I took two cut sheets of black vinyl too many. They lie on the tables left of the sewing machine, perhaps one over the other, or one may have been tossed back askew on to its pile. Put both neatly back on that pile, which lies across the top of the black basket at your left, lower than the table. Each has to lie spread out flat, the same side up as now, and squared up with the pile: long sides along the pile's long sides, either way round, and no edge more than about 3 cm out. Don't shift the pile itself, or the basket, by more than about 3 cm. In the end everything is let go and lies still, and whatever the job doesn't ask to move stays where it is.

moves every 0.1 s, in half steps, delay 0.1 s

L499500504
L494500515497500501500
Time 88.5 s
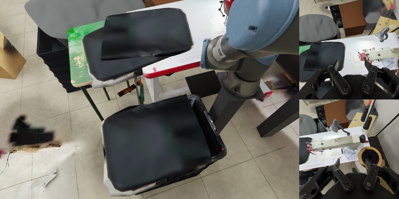C559 R697571455493588547599502511087 L568570465494588548599499514088

L488500535495500504500
L479500556492500504500
L469506573489500505500
L455514590487500505500
L445524605484500506500
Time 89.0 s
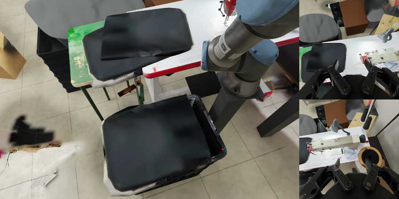C559 R697571455493588547599502511087 L563571478491590542599503514088

L428538618482500505500
L414554625481498504500
L395576632479500502500
L380596629480500501500
L362618623480500498500
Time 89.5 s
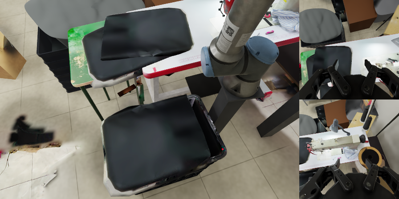C559 R697571455493588547599502511087 L543584506488595528599508513088

L348636612480500498500
L337656599478500497500
L331672580481500496500
L331684559481500492500
L335690539484500491500
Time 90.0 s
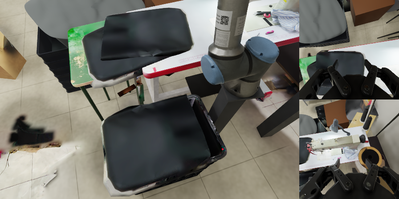C559 R697571455493588547599502511087 L507619526491599512599508512088

L343690520484500491500
L357684503487500491500
L372670492488500492500
L393652482491500492500
L414628480492500494500
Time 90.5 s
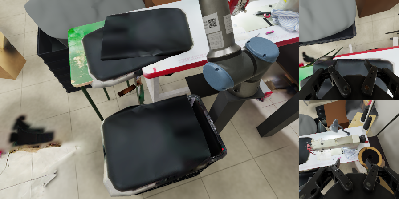C559 R697571455493588547599502511087 L475659528498600502599502512088

L436598480495500494500
L461560486
L483526493
L497508498
L500506500
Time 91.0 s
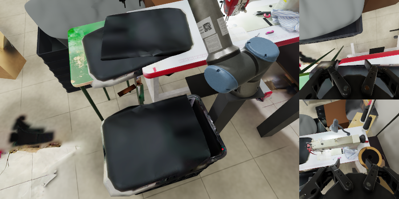C559 R697571455493588547599502511087 L467671525500600500599500512088

L500504500
L500504500
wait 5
L501502498
L499504497
L501504496
L501504496
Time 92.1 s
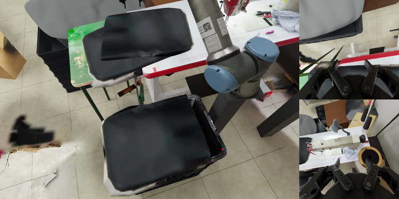C559 R697571455493588547599502511087 L467672525500600500599500512088

L502506494
L501502496
L501502496
L499502497
L499502497
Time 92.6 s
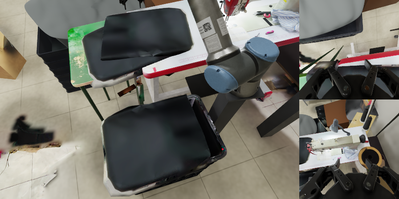C559 R697571455493588547599502511087 L467674524500600500599500512088

hold
L501504498
L501502498
L501504498
L501506498
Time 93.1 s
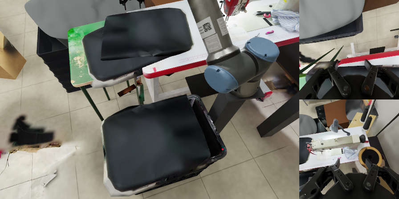C559 R697571455493588547599502511087 L467675524500600500599500512088

L500504500
L501506498
L501506498
L501508498
L501508498
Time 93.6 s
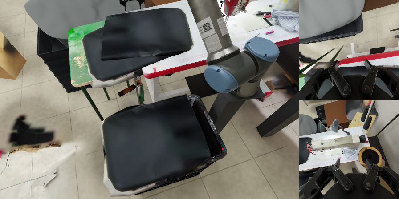C559 R697571455493588547599502511087 L467675524500600500599500512088

L501508498
L501508498
L500506500
L501506498
L501506498
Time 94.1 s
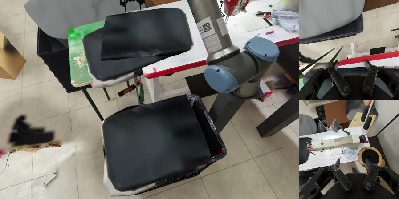C559 R697571455493588547599502511087 L467676524500600500599500512088

L500500500
hold
L500498500
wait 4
L501496498
L502490497
L505490486
L507490476502496501500
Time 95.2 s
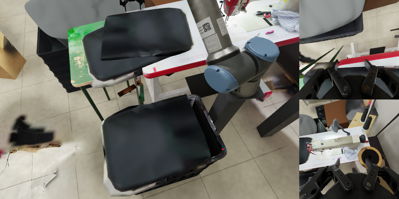C559 R697571455493588547599502511087 L468676523501600500599499512088

L507494468
L505494467502494501500
L507494468
L507492468500494500500
L508494471
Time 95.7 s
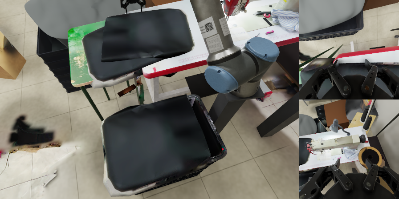C559 R697571455493588547599502511087 L470676516500600500599500515088

L506494470502494501500
L508494471
L507494468502494501500
L507494468
L507494466500494500500
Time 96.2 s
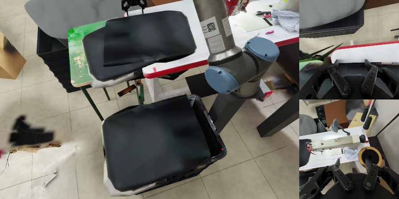C559 R697571455493588547599502511087 L472676509500600500598500518088

L508494467500494500500
L508496471500494500500
L508498471
L507498468500496500500
L508498464500494500500
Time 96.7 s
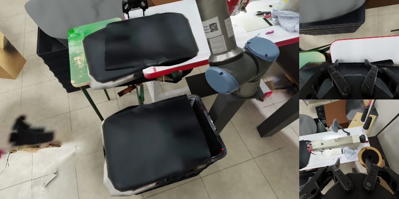C559 R697571455493588547599502511087 L473675503500600501598500521088

L508498464500494500500
L509498465500494500500
L509498465
L508500467500494500500
L507498468
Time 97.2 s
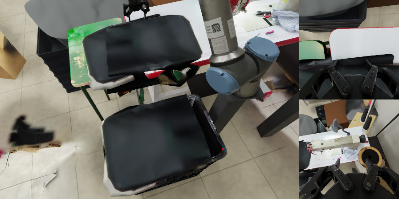C559 R697571455493588547599502511087 L475675496500600501597500525088

L508498467
L509498465
L509498465500498500500
L508498467
L508498464500496500500
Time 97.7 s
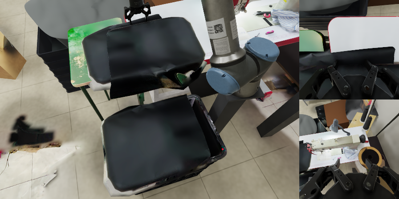C559 R697571455493588547599502511087 L477675489500600501596500527088

L507498468
L502486482
L500474500
L499430502
L499394497
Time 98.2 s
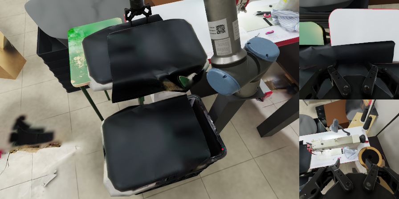C559 R697571455493588547599502511087 L478671485501600500596499528088

L501412496
L499458497
L500496500
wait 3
L495490489500496500500
L484470463499484502500
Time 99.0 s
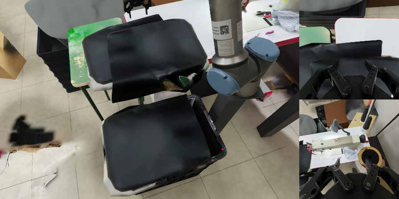C559 R697571455493588547599502511087 L478660485500600501596500528088

L471442422499464502500
L463414380501446503500
L462392343503432502500
L468380313502422504500
L480374292502414504500
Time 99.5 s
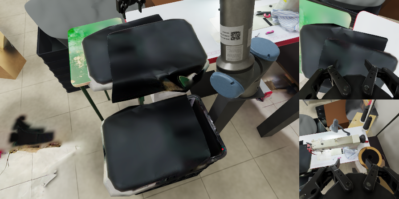C559 R697571455493588547599502511087 L471641457498600501576501565088

L498376280501410503500
L519384278502410504500
L536394285502412504500
L551410302502416504500
L557424326502422504500
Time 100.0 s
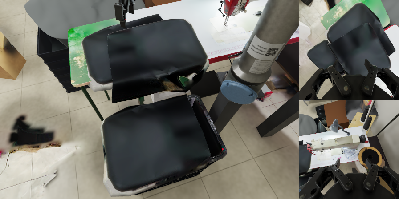C559 R697571455493588547599502511087 L475616409494600500517501599088

L559442358502434504500
L548458395502450501500
L533476435502470501500
L515492471500488500500
L505498493
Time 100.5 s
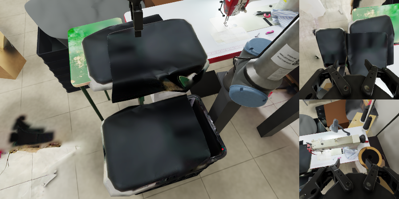C559 R697571455493588547599502511087 L485607387493600499482500598088

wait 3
L498506503501500498500
L489520509507498497500
L478542519515498496500
L464566524525496493500
L454586529530496492500
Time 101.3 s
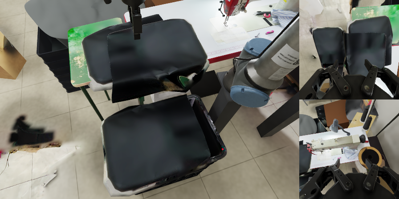C559 R697571455493588547599502511087 L481613390495600506481493598088

L445600527537496492500
L440610524543496493500
L438616516548496497500
L440618510552494499500
L445616499554494503500
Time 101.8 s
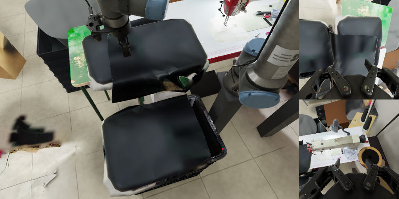C559 R697571455493588547599502511087 L468637395498592539477461589088

L454610485554494506500
L463600472555494511500
L477588462553494515500
L490576454552492519500
L505564450549492521500
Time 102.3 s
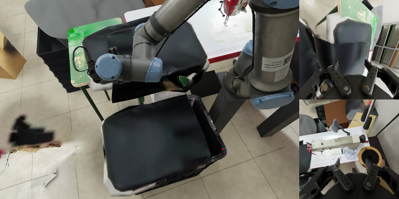C559 R697571455493588547599502511087 L460658389488567573479426564088

L515550450543492522500
L524538451539492522500
L528528456532494520500
L529520462527494516500
L525514471520496514500
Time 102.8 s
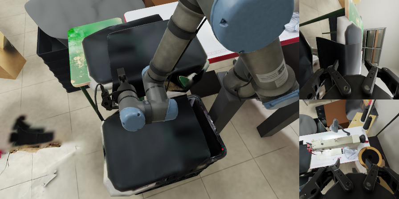C559 R697571455493588547599502511087 L464666379475540588490408538088

L517508482512496508500
L509504494505498503500
hold
hold
hold
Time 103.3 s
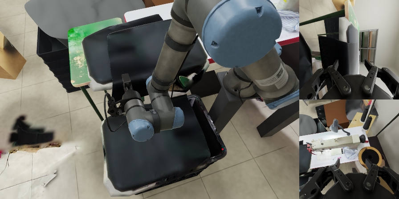C559 R697571455493588547599502511087 L466667376472534590493406534088

hold
L499504509500500500472
L494508520500500500472
L491512530500500500474
L490514532500500500491
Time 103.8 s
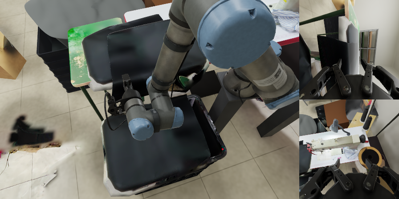C559 R697571455493588547599502511087 L466668379472534590493406533060

L494508520
L492508519500500500480
L491508520500500500480
L488512531500500500481
L490512529
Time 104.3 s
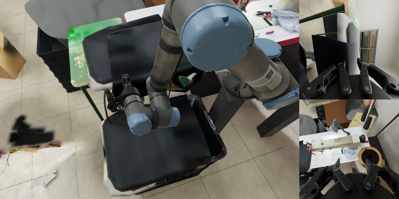C559 R697571455493588547599502511087 L464670385472534590493406533041

L494508520
L496502509500500500460
L499500502500500500460
L499500502500500500461
L500500500500500500478
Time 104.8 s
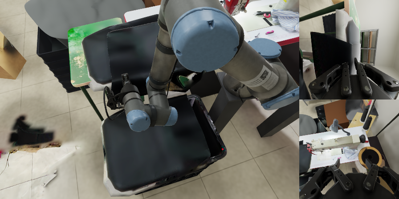C559 R697571455493588547599502511087 L463671387472534590493406533016

L498500499500500500484
L500500500500500500485
L500500500500500500485
hold
hold
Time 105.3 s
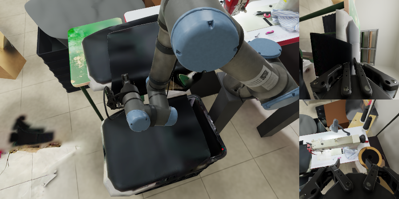C559 R697571455493588547599502511087 L463671387472534590493406533016

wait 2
L499488497
L501476496
L503448495
L508428496
L516400494
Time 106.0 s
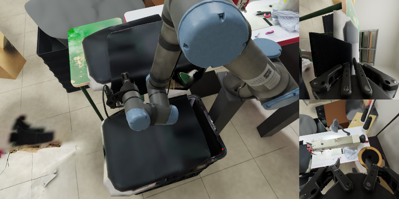C559 R697571455493588547599502511087 L464664387472534590492406533014

L526386491499500502487
L537378489499500502488
L545380487499500502490
L553388486501500503493
L562390484501500503494
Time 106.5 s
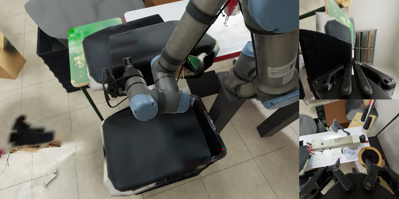C559 R697571455493588547599502511087 L472639384472534589492406534006

L569394482501500503494
L573396482500500500495
L579404477
L581408473
L586412467502498504495
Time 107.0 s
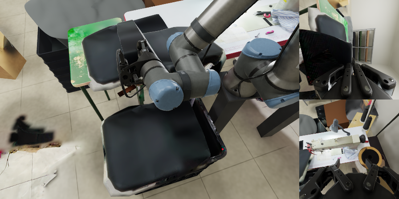C559 R697571455493588547599502511087 L489618379472534590492406533006

L586414467
L588418461502496504495
L587420455
L586420450
L584420449501498503495
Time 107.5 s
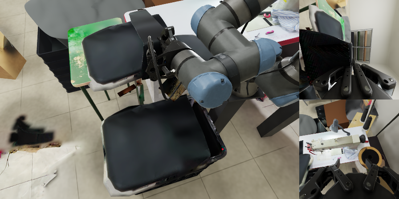C559 R697571455493588547599502511087 L509600370470533590492406532006

L582422447
L583426446502496501495
L583424443
L583426443501496503495
L580424441
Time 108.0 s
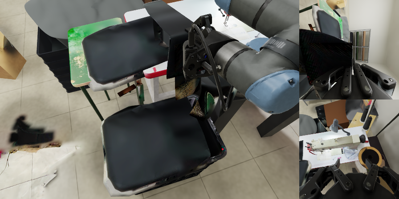C559 R697571455493588547599502511087 L528583358468532589491405531006

L578426440501496503495
L573424436
L570422434502496501495
L566420432
L565420430
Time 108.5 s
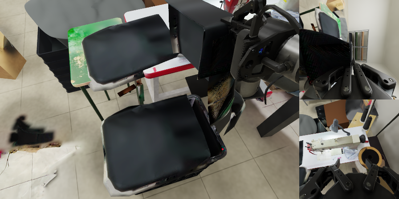C559 R697571455493588547599502511087 L545566344466531589491405530006

L539450454
L516478480
hold
hold
hold
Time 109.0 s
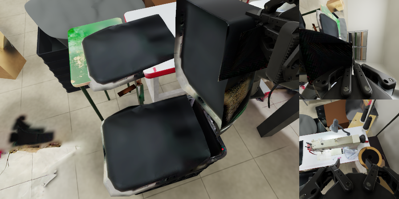C559 R697571455493588547599502511087 L550560338466531589491405530006

L499518494
L500568483
L501630474
L508670474
L513666485
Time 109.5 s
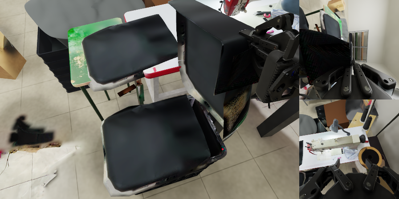C559 R697571455493588547599502511087 L550579335465531589492405530006

L515618493
L508556498
L503514499
hold
hold
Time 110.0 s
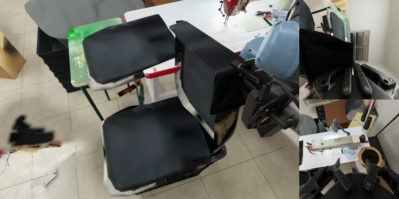C559 R697571455493588547599502511087 L552594334465531589492405530006

hold
hold
L493506493
L474520470503500499495
L448542442506500502495
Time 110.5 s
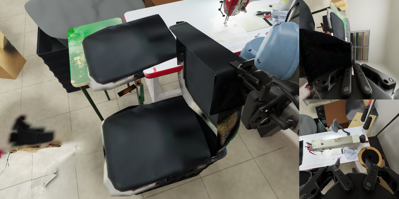C559 R697571455493588547599502511087 L550595332465530589492405529006

L421568417509500504495
L403596404509502504495
L391620401512502504495
L389644404512500504495
L392656416512500504495
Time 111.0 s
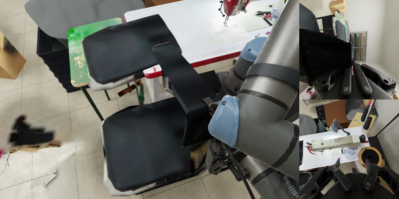C559 R697571455493588547599502511087 L529617312465522591494402521006

L404660431511500502495
L420648450509500501495
L441622466506498502495
L464580482
L483536493
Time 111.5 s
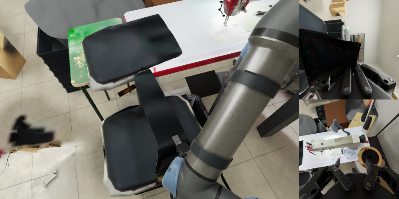C559 R697571455493588547599502511087 L513647301464516592496401515006

L494510498
hold
hold
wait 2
L490506493
L469522478503500499495
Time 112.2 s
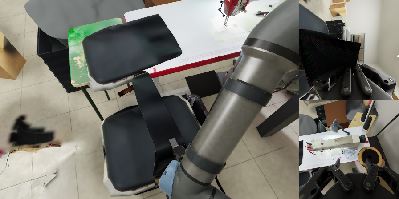C559 R697571455493588547599502511087 L512649301464516592496401515006

L436548456
L405576440504500501495
L384600432
L374622435504500501495
L373636444504500501495
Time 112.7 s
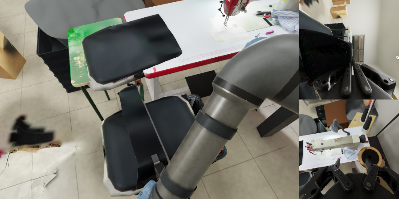C559 R697571455493588547599502511087 L491666288464514592496401513006

L379646458
L393644472503500502495
L411630485
L436604495504500501495
L461566500
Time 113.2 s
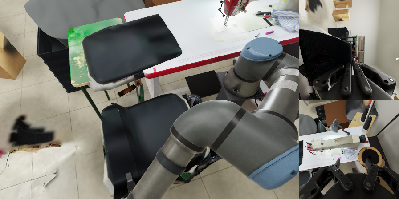C559 R697571455493588547599502511087 L468696282464511593497401511006

L484530501
L497508501
hold
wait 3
L492508497496502499494
L486516493494502498494
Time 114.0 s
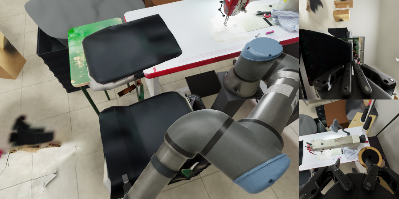C559 R697571455493588547599502511087 L466700282464510593497401510006

L478522490491500499495
L481520492492500497494
L486524495
L496528499
L500534500
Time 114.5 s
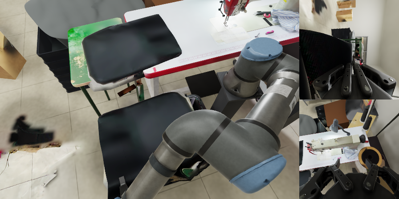C559 R697571455493588547599502511087 L463705280465516592495401515006

L500532500
L500520500500500500514
L500510500500500500514
L504506488500500500514
L506508477
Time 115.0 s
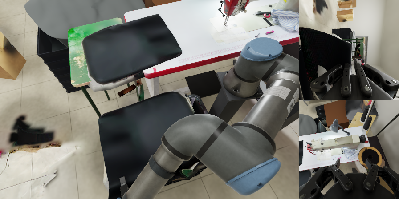C559 R697571455493588547599502511087 L463710280465516592495401515020

L510508468
L510508471
L510506471
L509504470
L510502468
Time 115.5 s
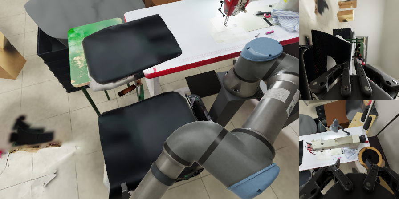C559 R697571455493588547599502511087 L464711273465516592495401515020

L510504468
L509504472
L509458470500500500540
L511412466500500500540
L509374472499500502540
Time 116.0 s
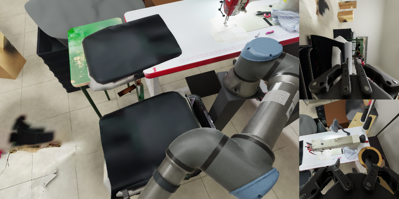C559 R697571455493588547599502511087 L467706266465515592495401514035

L502366482499500502540
L501412496499500502533
L499460497500500500520
L501496498499500502507
L499496497
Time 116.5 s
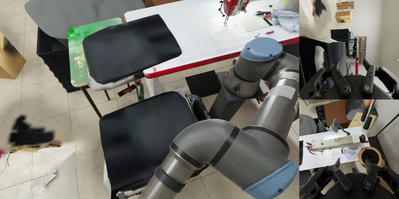C559 R697571455493588547599502511087 L467689264465516592496401515081

hold
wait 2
L498494503
L490484518498506496500
L481468538496512492500
L470450562495520487500
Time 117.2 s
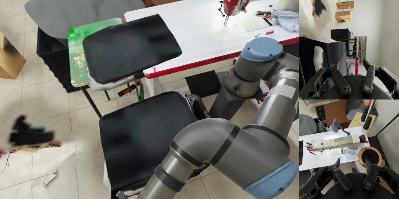C559 R697571455493588547599502511087 L466687267468517593494401516080

L463436582491526484500
L457424601488532479500
L459414620481536478500
L460404635477536474500
L468398648472538474500
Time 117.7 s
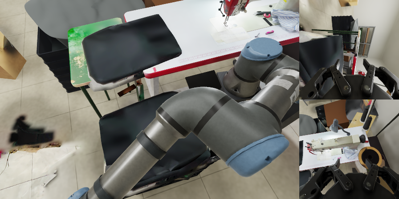C559 R697571455493588547599502511087 L457671290495531595484406529080

L474396657466538472500
L487396663459538474500
L496396667454536475500
L509398667449532479500
L520402665445528484500
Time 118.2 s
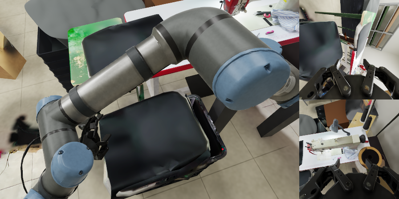C559 R697571455493588547599502511087 L455648326529556577480425562080

L530406657442524492500
L539410648441518498500
L546416638442512504500
L551422627443508509500
L553426617445504516500
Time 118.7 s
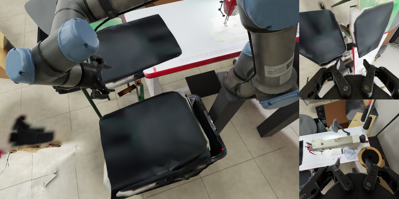C559 R697571455493588547599502511087 L463628359538583540488461591080

L555434603451500522500
L554440591457496527500
L552446580462494530500
L548452567468490532500
L545456558476490532500
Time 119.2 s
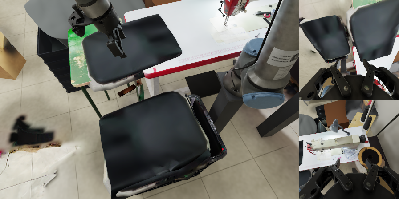C559 R697571455493588547599502511087 L475615379519598510490492599080

L540462547481490531500
L535468541485490529500
L531474533490490525500
L523480526494492520500
L518486517497494515500
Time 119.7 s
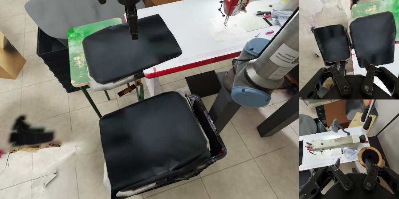C559 R697571455493588547599502511087 L483608388497600500483500599080

L509492511498496511500
L504496505
hold
hold
hold
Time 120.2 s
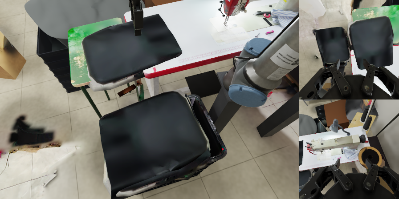C559 R697571455493588547599502511087 L484607389493600499481500598080

hold
L500510500501498498500
L494532498506490495500
L486564493513476492500
L477600487519462486500
L476628479525452485500
L480650469530442482500
L490662459534434479500
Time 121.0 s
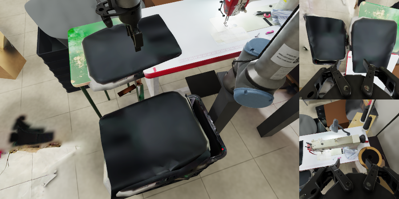C559 R697571455493588547599502511087 L480629386500599514454488588080

L500670451537428474500
L514670444540424474500
L531662441543422473500
L546648440544422475500
L559628443544424475500
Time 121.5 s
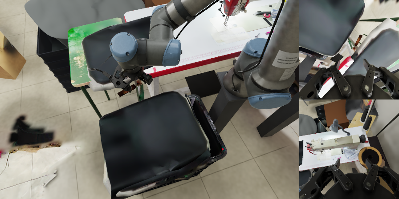C559 R697571455493588547599502511087 L484666374501589545411481541080

L567606449544428475500
L571584457543434476500
L571564467541440480500
L566546475534448482500
L557530481529458486500
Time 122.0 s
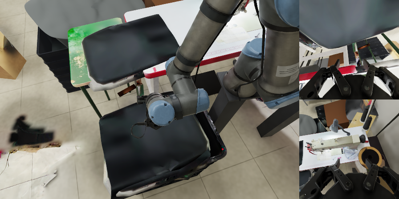C559 R697571455493588547599502511087 L499684364486571569401493487080

L543518486522468489500
L527510492515480493500
L511504498507492497500
hold
hold
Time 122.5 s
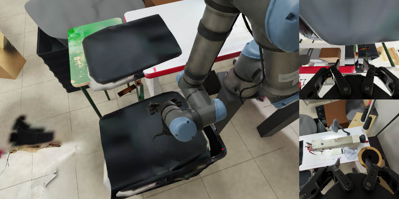C559 R697571455493588547599502511087 L505686363478564574404500472080

hold
hold
hold
L500500500500500500460
L500500500500500500460
L500500500500500500460
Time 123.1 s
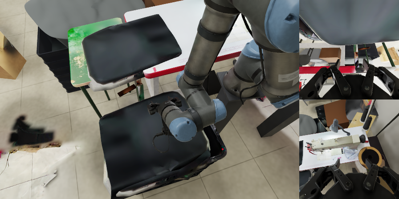C559 R697571455493588547599502511087 L505686363478564574404500472062

L500500500500500500460
L500500500500500500460
L500500500500500500463
L500500500500500500479
L500500500500500500494
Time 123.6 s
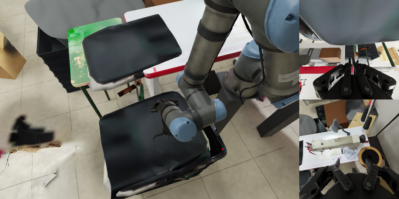C559 R697571455493588547599502511087 L505686363478564574404500472000

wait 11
L498504503
L492514512
L480528525
L473542540498500499500
L470552550
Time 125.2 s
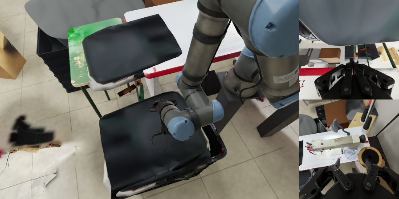C559 R697571455493588547599502511087 L502690366478564573404500472000

L474558560
L479558566
L485556567
L492550565
L498542557
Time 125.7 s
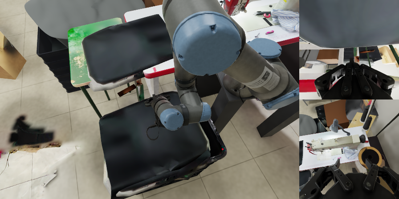C559 R697571455493588547599502511087 L497703380479565573404500472000

L503532546
L502520528
L501510513
L499502504
hold
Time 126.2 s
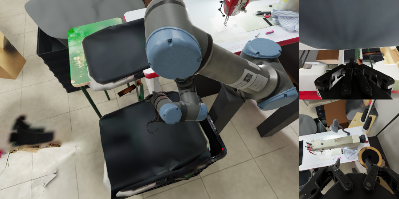C559 R697571455493588547599502511087 L498707387479565573404500472000

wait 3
L497508508
L496516517
L493522524
L493522524
L493522524
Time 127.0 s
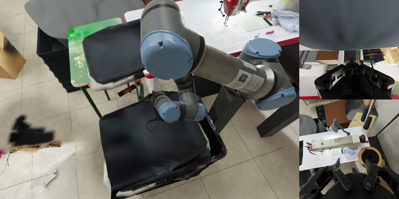C559 R697571455493588547599502511087 L497710390479565573404500472000

L495518518
L495520518
L496522517
L494528520
L496520512
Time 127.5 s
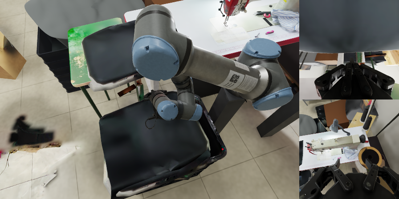C559 R697571455493588547599502511087 L495715394479565573404500472000

L502514501
L508510491
L514508483
L519504476
L523500474
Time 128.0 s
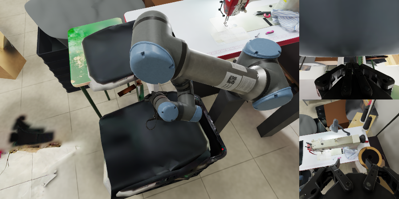C559 R697571455493588547599502511087 L497717393479565573404500472000

L523500474
L514500483
L503486492
L494472498
L504444466
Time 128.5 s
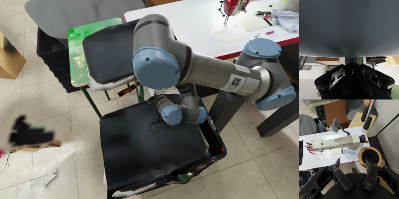C559 R697571455493588547599502511087 L499715390479565573404500472000

L518428432
L526414406
L526416406
L526416406502500501540
L526416406502500501540
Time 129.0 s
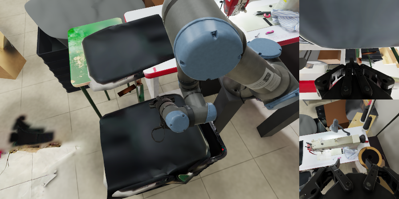C559 R697571455493588547599502511087 L504699372479565573404501472002

L527414407502500501540
L526414406501500503540
L516446438499500502540
L504476473499500502540
L500500500500500500527
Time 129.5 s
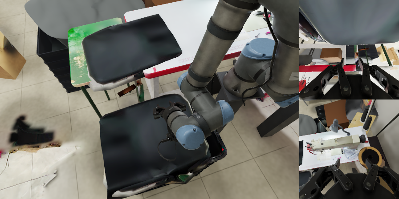C559 R697571455493588547599502511087 L509684356479564573404500472066

L500500500500500500514
hold
hold
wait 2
L494498501497504501500
L481492506489514505500
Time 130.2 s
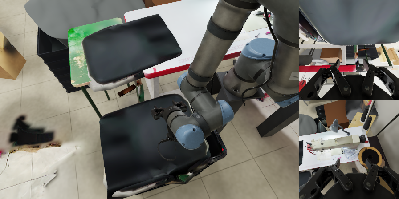C559 R697571455493588547599502511087 L509684356479565573404500472081

L459482513479530510500
L439466521468548515500
L424446530459562518500
L414422543454574522500
L414394558450584526500
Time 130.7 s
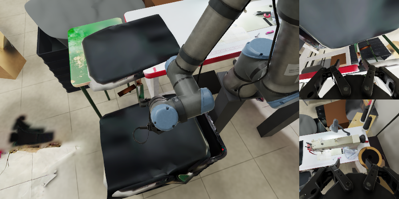C559 R697571455493588547599502511087 L496676361497580560401488511081

L421366569451590529500
L431336579448594533500
L449318581451592532500
L469308581454590532500
L487308571458582529500
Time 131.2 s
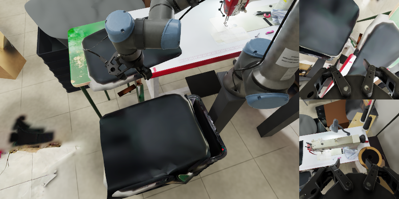C559 R697571455493588547599502511087 L482640378506597522438486578081

L502320560464574528500
L513342545470560523500
L516378530478548519500
L510422517485528511500
L504464508494514505500
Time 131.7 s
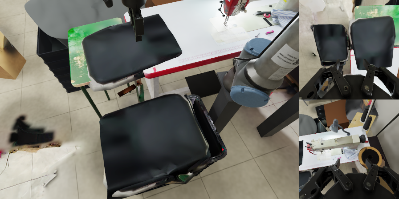C559 R697571455493588547599502511087 L484608388494600499480500598081

L501490503
hold
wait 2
L497502501
L488508506504498501500
L473520515509494501500
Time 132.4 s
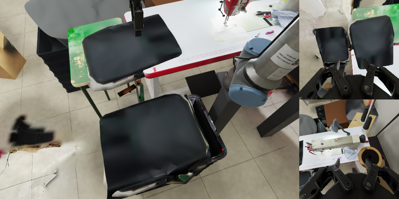C559 R697571455493588547599502511087 L484607389493600499482500598081

L457532524516492501500
L445544530520490502500
L434552532525488503500
L426560534527488504500
L415566531531486504500
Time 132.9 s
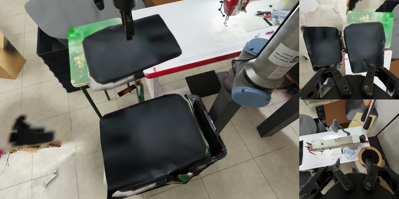C559 R697571455493588547599502511087 L471616395490598515474483595081

L410572528534486507500
L406576523537486506500
L409578515539486507500
L411578506539486510500
L416578495541486511500
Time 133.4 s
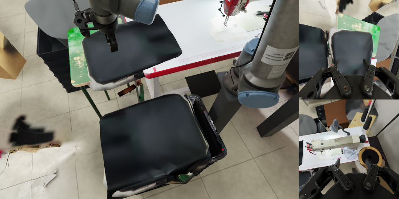C559 R697571455493588547599502511087 L450633400482589541467455583081

L424578487540490513500
L437576479540490513500
L450574470539492514500
L463570465537492516500
L478566458535494517500
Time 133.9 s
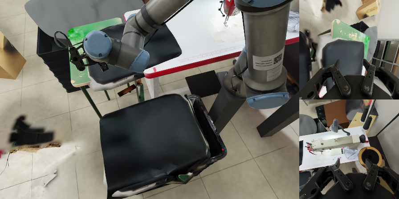C559 R697571455493588547599502511087 L436649395469570564468428562081

L492560455532496517500
L506556453530498516500
L516552455527498516500
L527548458526500515500
L532542461521500515500
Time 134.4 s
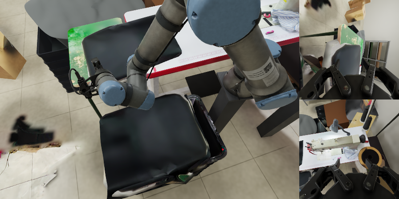C559 R697571455493588547599502511087 L437661386459548577478412543081

L535536463518500512500
L535528471515500510500
L531524475513500509500
L526518484510502507500
L517512490505500503500
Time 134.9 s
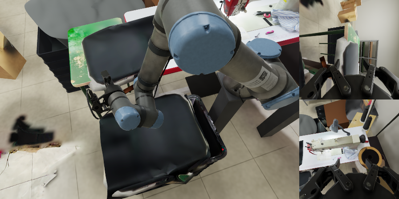C559 R697571455493588547599502511087 L444667379456535583486406532081

L508506496
L503504499
hold
hold
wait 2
L495504511500500500480
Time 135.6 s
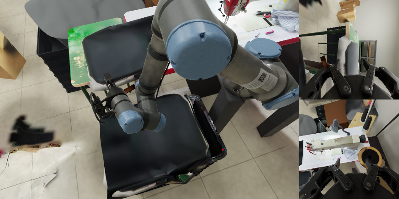C559 R697571455493588547599502511087 L445668379456534583486406532081

L489508519500500500480
L485510529500500500482
L484510527
L489506519
L489508519500502500480
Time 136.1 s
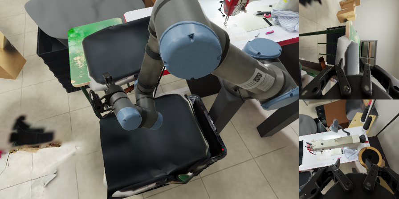C559 R697571455493588547599502511087 L442670384456534583486406532061

L489508519500500500480
L485512529500500500481
L485510529
L489506519
L494502508501500503460
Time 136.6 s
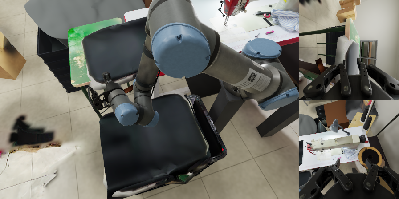C559 R697571455493588547599502511087 L440672389456534583486406532041

L499500502501500503460
L500500500500500500461
L500498500500502500478
L500498500500502500488
L500496500499500502488
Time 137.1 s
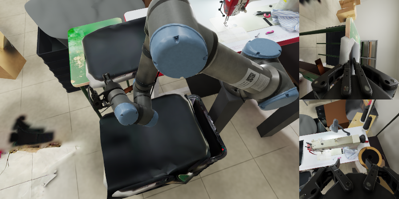C559 R697571455493588547599502511087 L440672389456534583487406531013

L500500500500500500488
hold
hold
hold
hold
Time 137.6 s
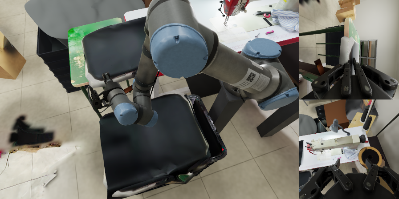C559 R697571455493588547599502511087 L440672389456534583487406531013

L499490497
L501478496
L506448495
L511426495
L523398494
L532384493
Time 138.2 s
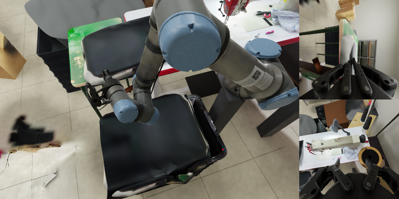C559 R697571455493588547599502511087 L442661388456534583486406532010

L547378491500500500491
L556382490500500500492
L568388486499500502493
L573392485501500503494
L583400485501500503494
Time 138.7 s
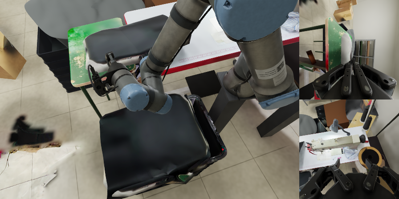C559 R697571455493588547599502511087 L455635385456534583487406532006

L588404485502500501494
L593410481
L594412477
L599418473500504500495
L600420471
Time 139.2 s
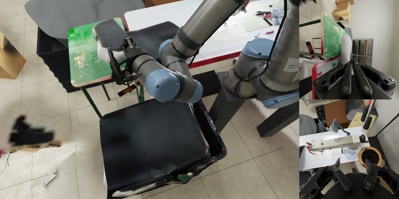C559 R697571455493588547599502511087 L475616380456534583486406531006

L601424465501504503495
L600426460501504503495
L601428455
L600428457502504501495
L598428453
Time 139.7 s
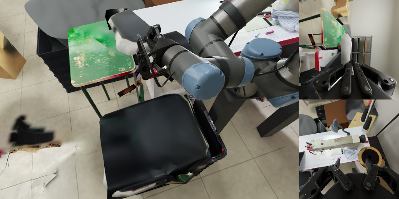C559 R697571455493588547599502511087 L498600371459534585487406531006

L596428452502504504495
L597430448
L598430449501504503495
L599428444501504503495
L595430444
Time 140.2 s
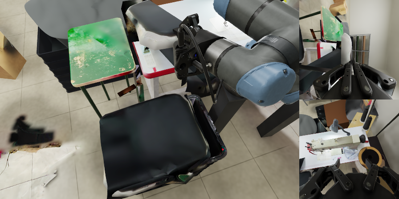C559 R697571455493588547599502511087 L520585360461532586489405530006

L590430440501504503495
L590432440
L586430435500504500495
L583428433500504500495
L576426428
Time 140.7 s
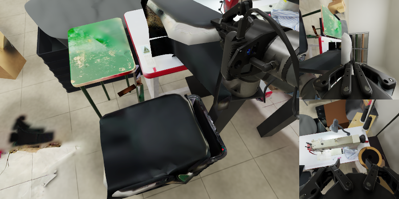C559 R697571455493588547599502511087 L540569346464531588490405530006

L573424429502504501495
L546452454
L521478480
hold
hold
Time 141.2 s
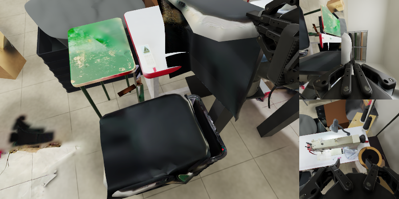C559 R697571455493588547599502511087 L550560337465530589491405529006

hold
L499538484
L503626461499502502495
L513706446
L519694458
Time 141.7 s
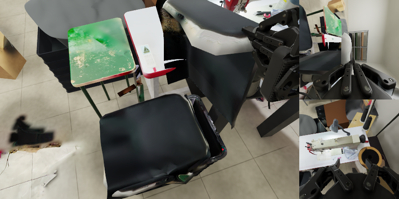C559 R697571455493588547599502511087 L550578332466531589492405530006

L515606481
L505528496
hold
hold
hold
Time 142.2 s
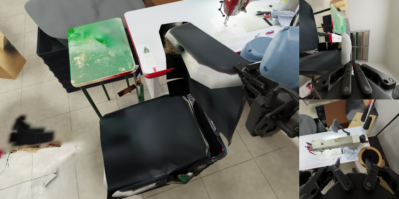C559 R697571455493588547599502511087 L552592329466531589492405530006

hold
L493506493
L473520472503502499495
L446546444506502502495
L420572418509502504495
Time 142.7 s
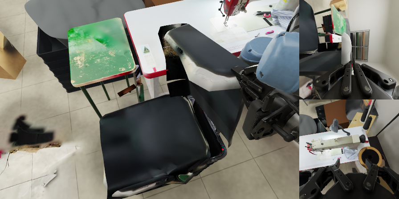C559 R697571455493588547599502511087 L548595325467529590492404528006

L403602404509500504495
L391626401511500502495
L389648407512500504495
L391660418512500504495
L403662436511500502495
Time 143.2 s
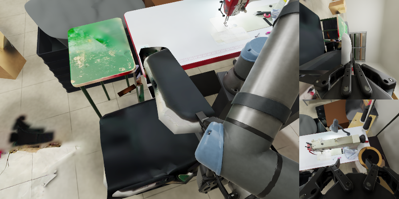C559 R697571455493588547599502511087 L525623304466520592495402520006

L418650453509500501495
L438622470507500500495
L462580481
L483538493
L497512498
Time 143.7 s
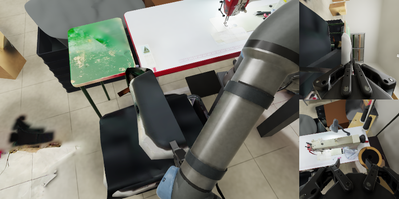C559 R697571455493588547599502511087 L512647297466516593495401515006

hold
hold
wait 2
L492508494
L469524478502500501495
L436548456
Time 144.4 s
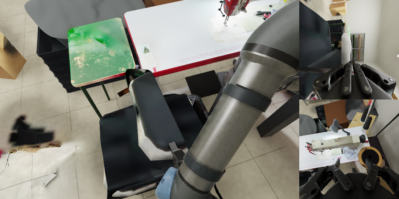C559 R697571455493588547599502511087 L510648296466516593495401515006

L403576440503500502495
L383602434
L372622436506500502495
L372638446
L377646459
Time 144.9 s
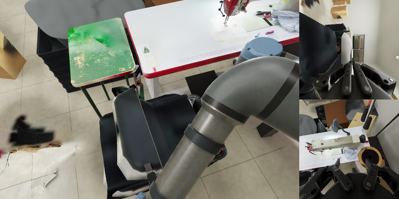C559 R697571455493588547599502511087 L485671282465513593497401512006

L392644474504500501495
L410628486
L435602496
L460568502
L483532500
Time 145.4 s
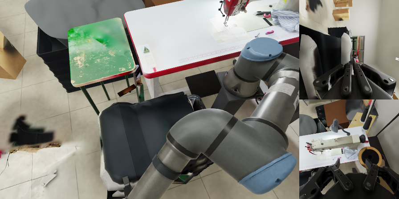C559 R697571455493588547599502511087 L466697279465511593497401510006

L494508501
hold
hold
hold
L492508497498500499495
L486516493494500498495
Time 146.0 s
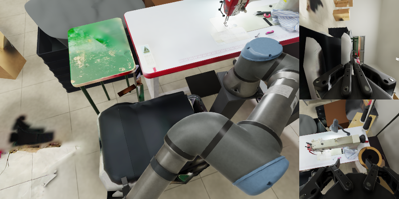C559 R697571455493588547599502511087 L466699279465511593497401510006

L478524490491500499495
L480522491491500499495
L489526495
L497530498
L500536500
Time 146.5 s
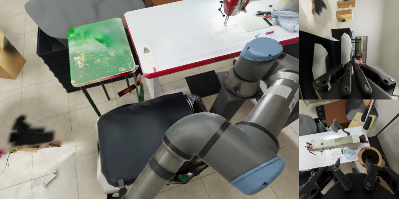C559 R697571455493588547599502511087 L462704277465516592496401515006

L500534500
L500522500500500500515
L500512500500500500514
L504506488500500500514
L506508477
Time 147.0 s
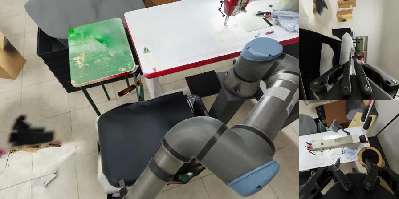C559 R697571455493588547599502511087 L462708277465516592496401515021

L512510469
L510510471
L510508471
L509506470
L510504468
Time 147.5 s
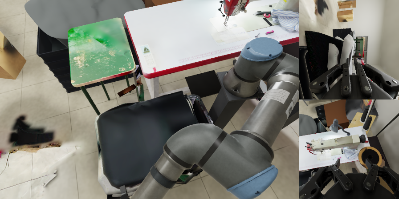C559 R697571455493588547599502511087 L464710270465516592496401515021

L510504468
L510504471
L512460469500500500540
L513416467500500500540
L510376475500500500540
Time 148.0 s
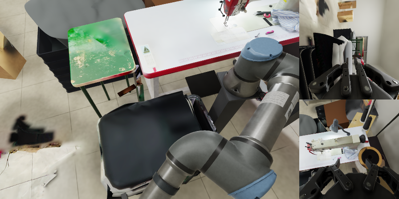C559 R697571455493588547599502511087 L466705263465516593496401515035

L504368483500500500540
L500412493500500500533
L501462496500500500520
L501498498500500500507
hold
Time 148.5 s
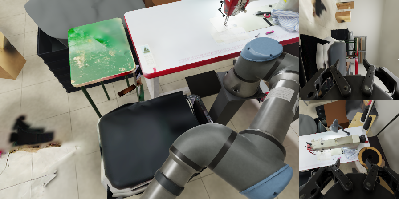C559 R697571455493588547599502511087 L466688261465516593496401515081

hold
L499496504500502500500
L490486518499506497500
L479470537496514492500
L466448559494520488500
L459432581489526485500
L455420600486530481500
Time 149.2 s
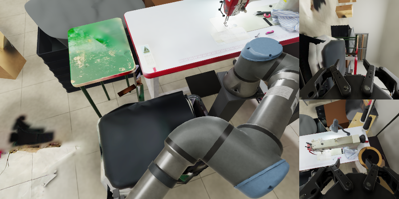C559 R697571455493588547599502511087 L462681270477520595491402519081

L454410619481534478500
L457402633477536474500
L461396648469538474500
L470392657465538473500
L483392666459538474500
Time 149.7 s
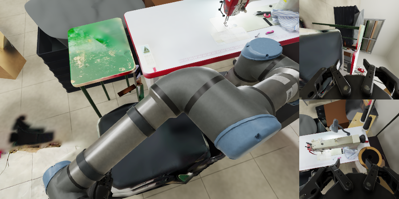C559 R697571455493588547599502511087 L453660301510540591481411541081

L494392671455536477500
L507396670448532481500
L518398668444528486500
L530404661441522491500
L539406655441518498500
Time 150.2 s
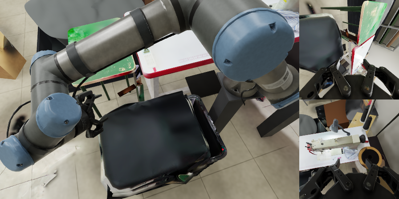C559 R697571455493588547599502511087 L455638339537568563483438577081

L548414642442512504500
L556420631443508512500
L557428619447504517500
L560434607450500524500
L557440593457496527500
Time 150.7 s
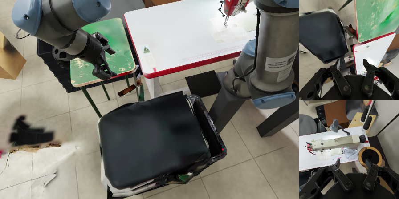C559 R697571455493588547599502511087 L467621368533591526491476597081

L558446581462492530500
L553452568468490532500
L550460558475490533500
L544466549481490531500
L538472540487490530500
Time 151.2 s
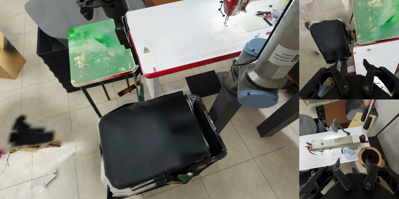C559 R697571455493588547599502511087 L479611383509600504488497599081

L532476532490490525500
L526482523495492521500
L519486518497494515500
L512492511498496511500
L505494506
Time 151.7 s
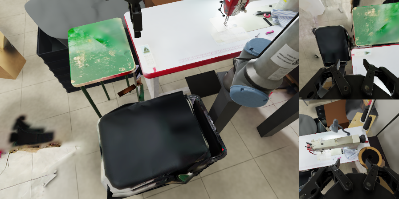C559 R697571455493588547599502511087 L484607388494600499482500598081

hold
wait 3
L493504500501500498500
L474522499505500493500
L446552497509502484500
L419584491513502477500
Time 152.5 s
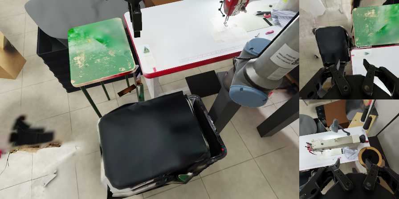C559 R697571455493588547599502511087 L480610388497600501482499598081

L400614480518502474500
L388640465524500473500
L387664449528498473500
L391680432531496475500
L406690421534496479500
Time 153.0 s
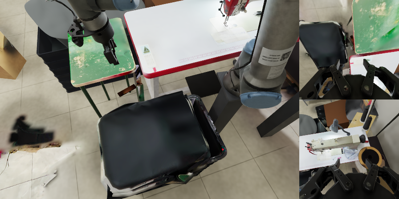C559 R697571455493588547599502511087 L457642380517597519480485597081

L423682418533494484500
L446664424530494489500
L464632436523494491500
L481586458515496496500
L492540480507498497500
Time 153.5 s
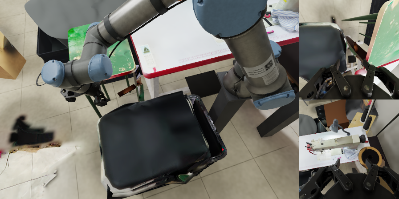C559 R697571455493588547599502511087 L444675364524589539474467591081

L497512493
hold
hold
hold
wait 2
L500500500500500500460
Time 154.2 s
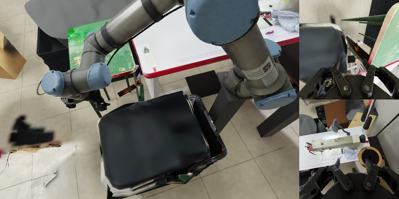C559 R697571455493588547599502511087 L444677363525588540473466590081

L500500500500500500460
L500500500500500500460
L500500500500500500460
L500500500500500500460
L500500500500500500463
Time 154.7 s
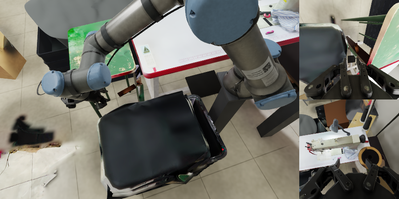C559 R697571455493588547599502511087 L444677363525588540473466590022

L500500500500500500479
L500500500500500500494
hold
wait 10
L503518509
L510564528
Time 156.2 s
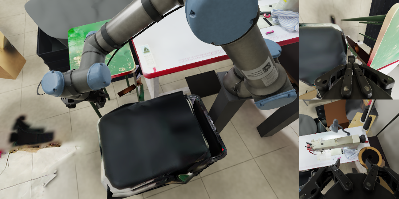C559 R697571455493588547599502511087 L444677363525588540473466590000

L524616553
L538646568
L545638565
L538598548
L520548524
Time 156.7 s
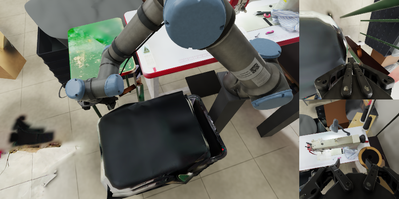C559 R697571455493588547599502511087 L451704376525588540473466590000

L507512507
hold
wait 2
L504510505
L508520510
L510530514
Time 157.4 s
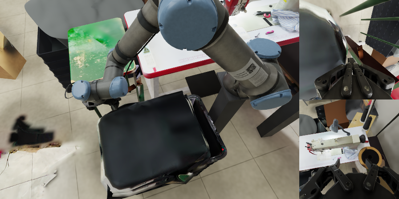C559 R697571455493588547599502511087 L452707377525588540473466590000

L509530516
L507530515
L507528515
L510530514
L510530514
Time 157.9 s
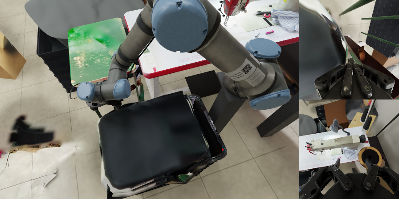C559 R697571455493588547599502511087 L454713380525588540473466590000

L510530514
L506524512
L509516504
L512512496
L519508486
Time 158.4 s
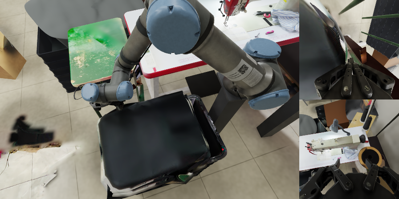C559 R697571455493588547599502511087 L456718382525588540473466590000

L521504480
L524500475
L515496481
L499482487
L482468495
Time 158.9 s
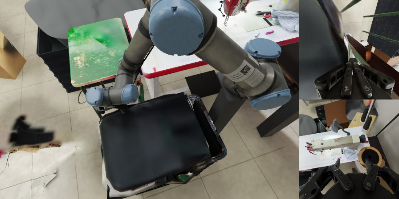C559 R697571455493588547599502511087 L460719378525588540473466590000

L470430477
L467402460
L464380446
L465380449
L466380447501500503540
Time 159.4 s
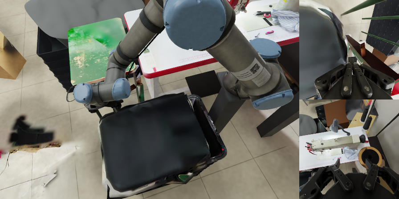C559 R697571455493588547599502511087 L454699370525588540473466590000

L466380447501500503540
L465380445501500503540
L464382446499500502540
L478424465500500500540
L490464486500500500540
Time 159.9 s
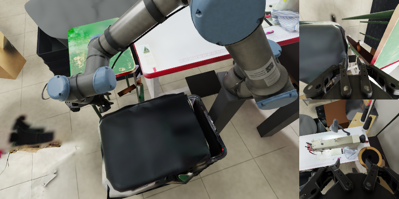C559 R697571455493588547599502511087 L447674359524588540473466590053

L500496500500500500527
L498498499499500502514
hold
hold
L500496500
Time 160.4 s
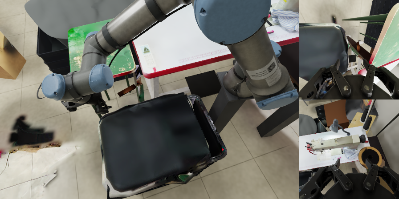C559 R697571455493588547599502511087 L447674359524588540473466590081

hold
L503486507
L509456526492502502500
L521412551483506503500
L537370574474508506500
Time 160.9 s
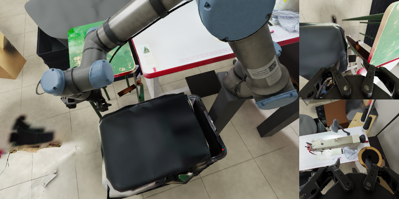C559 R697571455493588547599502511087 L448667363524590536475470592081

L555342586470506511500
L575326593468504519500
L591324587467504523500
L603330576469504525500
L607348559472502527500
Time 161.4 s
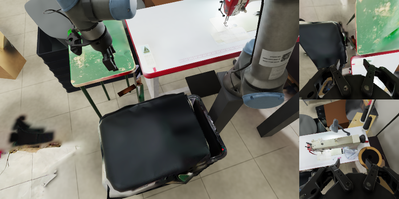C559 R697571455493588547599502511087 L465629382512599512481491598081

L604372543479500527500
L591400526485498526500
L570426514489498519500
L543456508493498514500
L518482502497500505500
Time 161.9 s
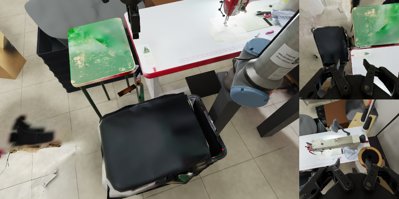C559 R697571455493588547599502511087 L484607388494600499481500598081

L504498501
hold
hold
hold
hold
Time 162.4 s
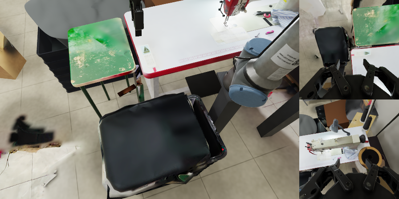C559 R697571455493588547599502511087 L484607388493600499481500598081

hold
hold
hold
hold
hold
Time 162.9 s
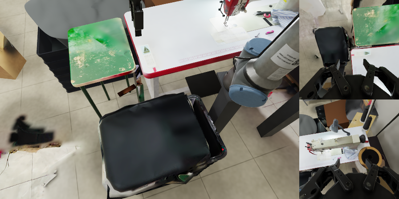C559 R697571455493588547599502511087 L484607388494600499482500598081

hold
hold
hold
hold
hold
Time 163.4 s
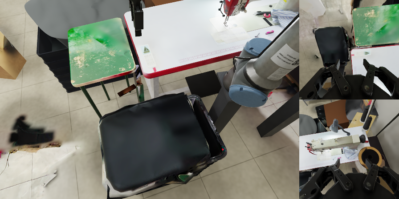C559 R697571455493588547599502511087 L484607388494600499482500598081

done
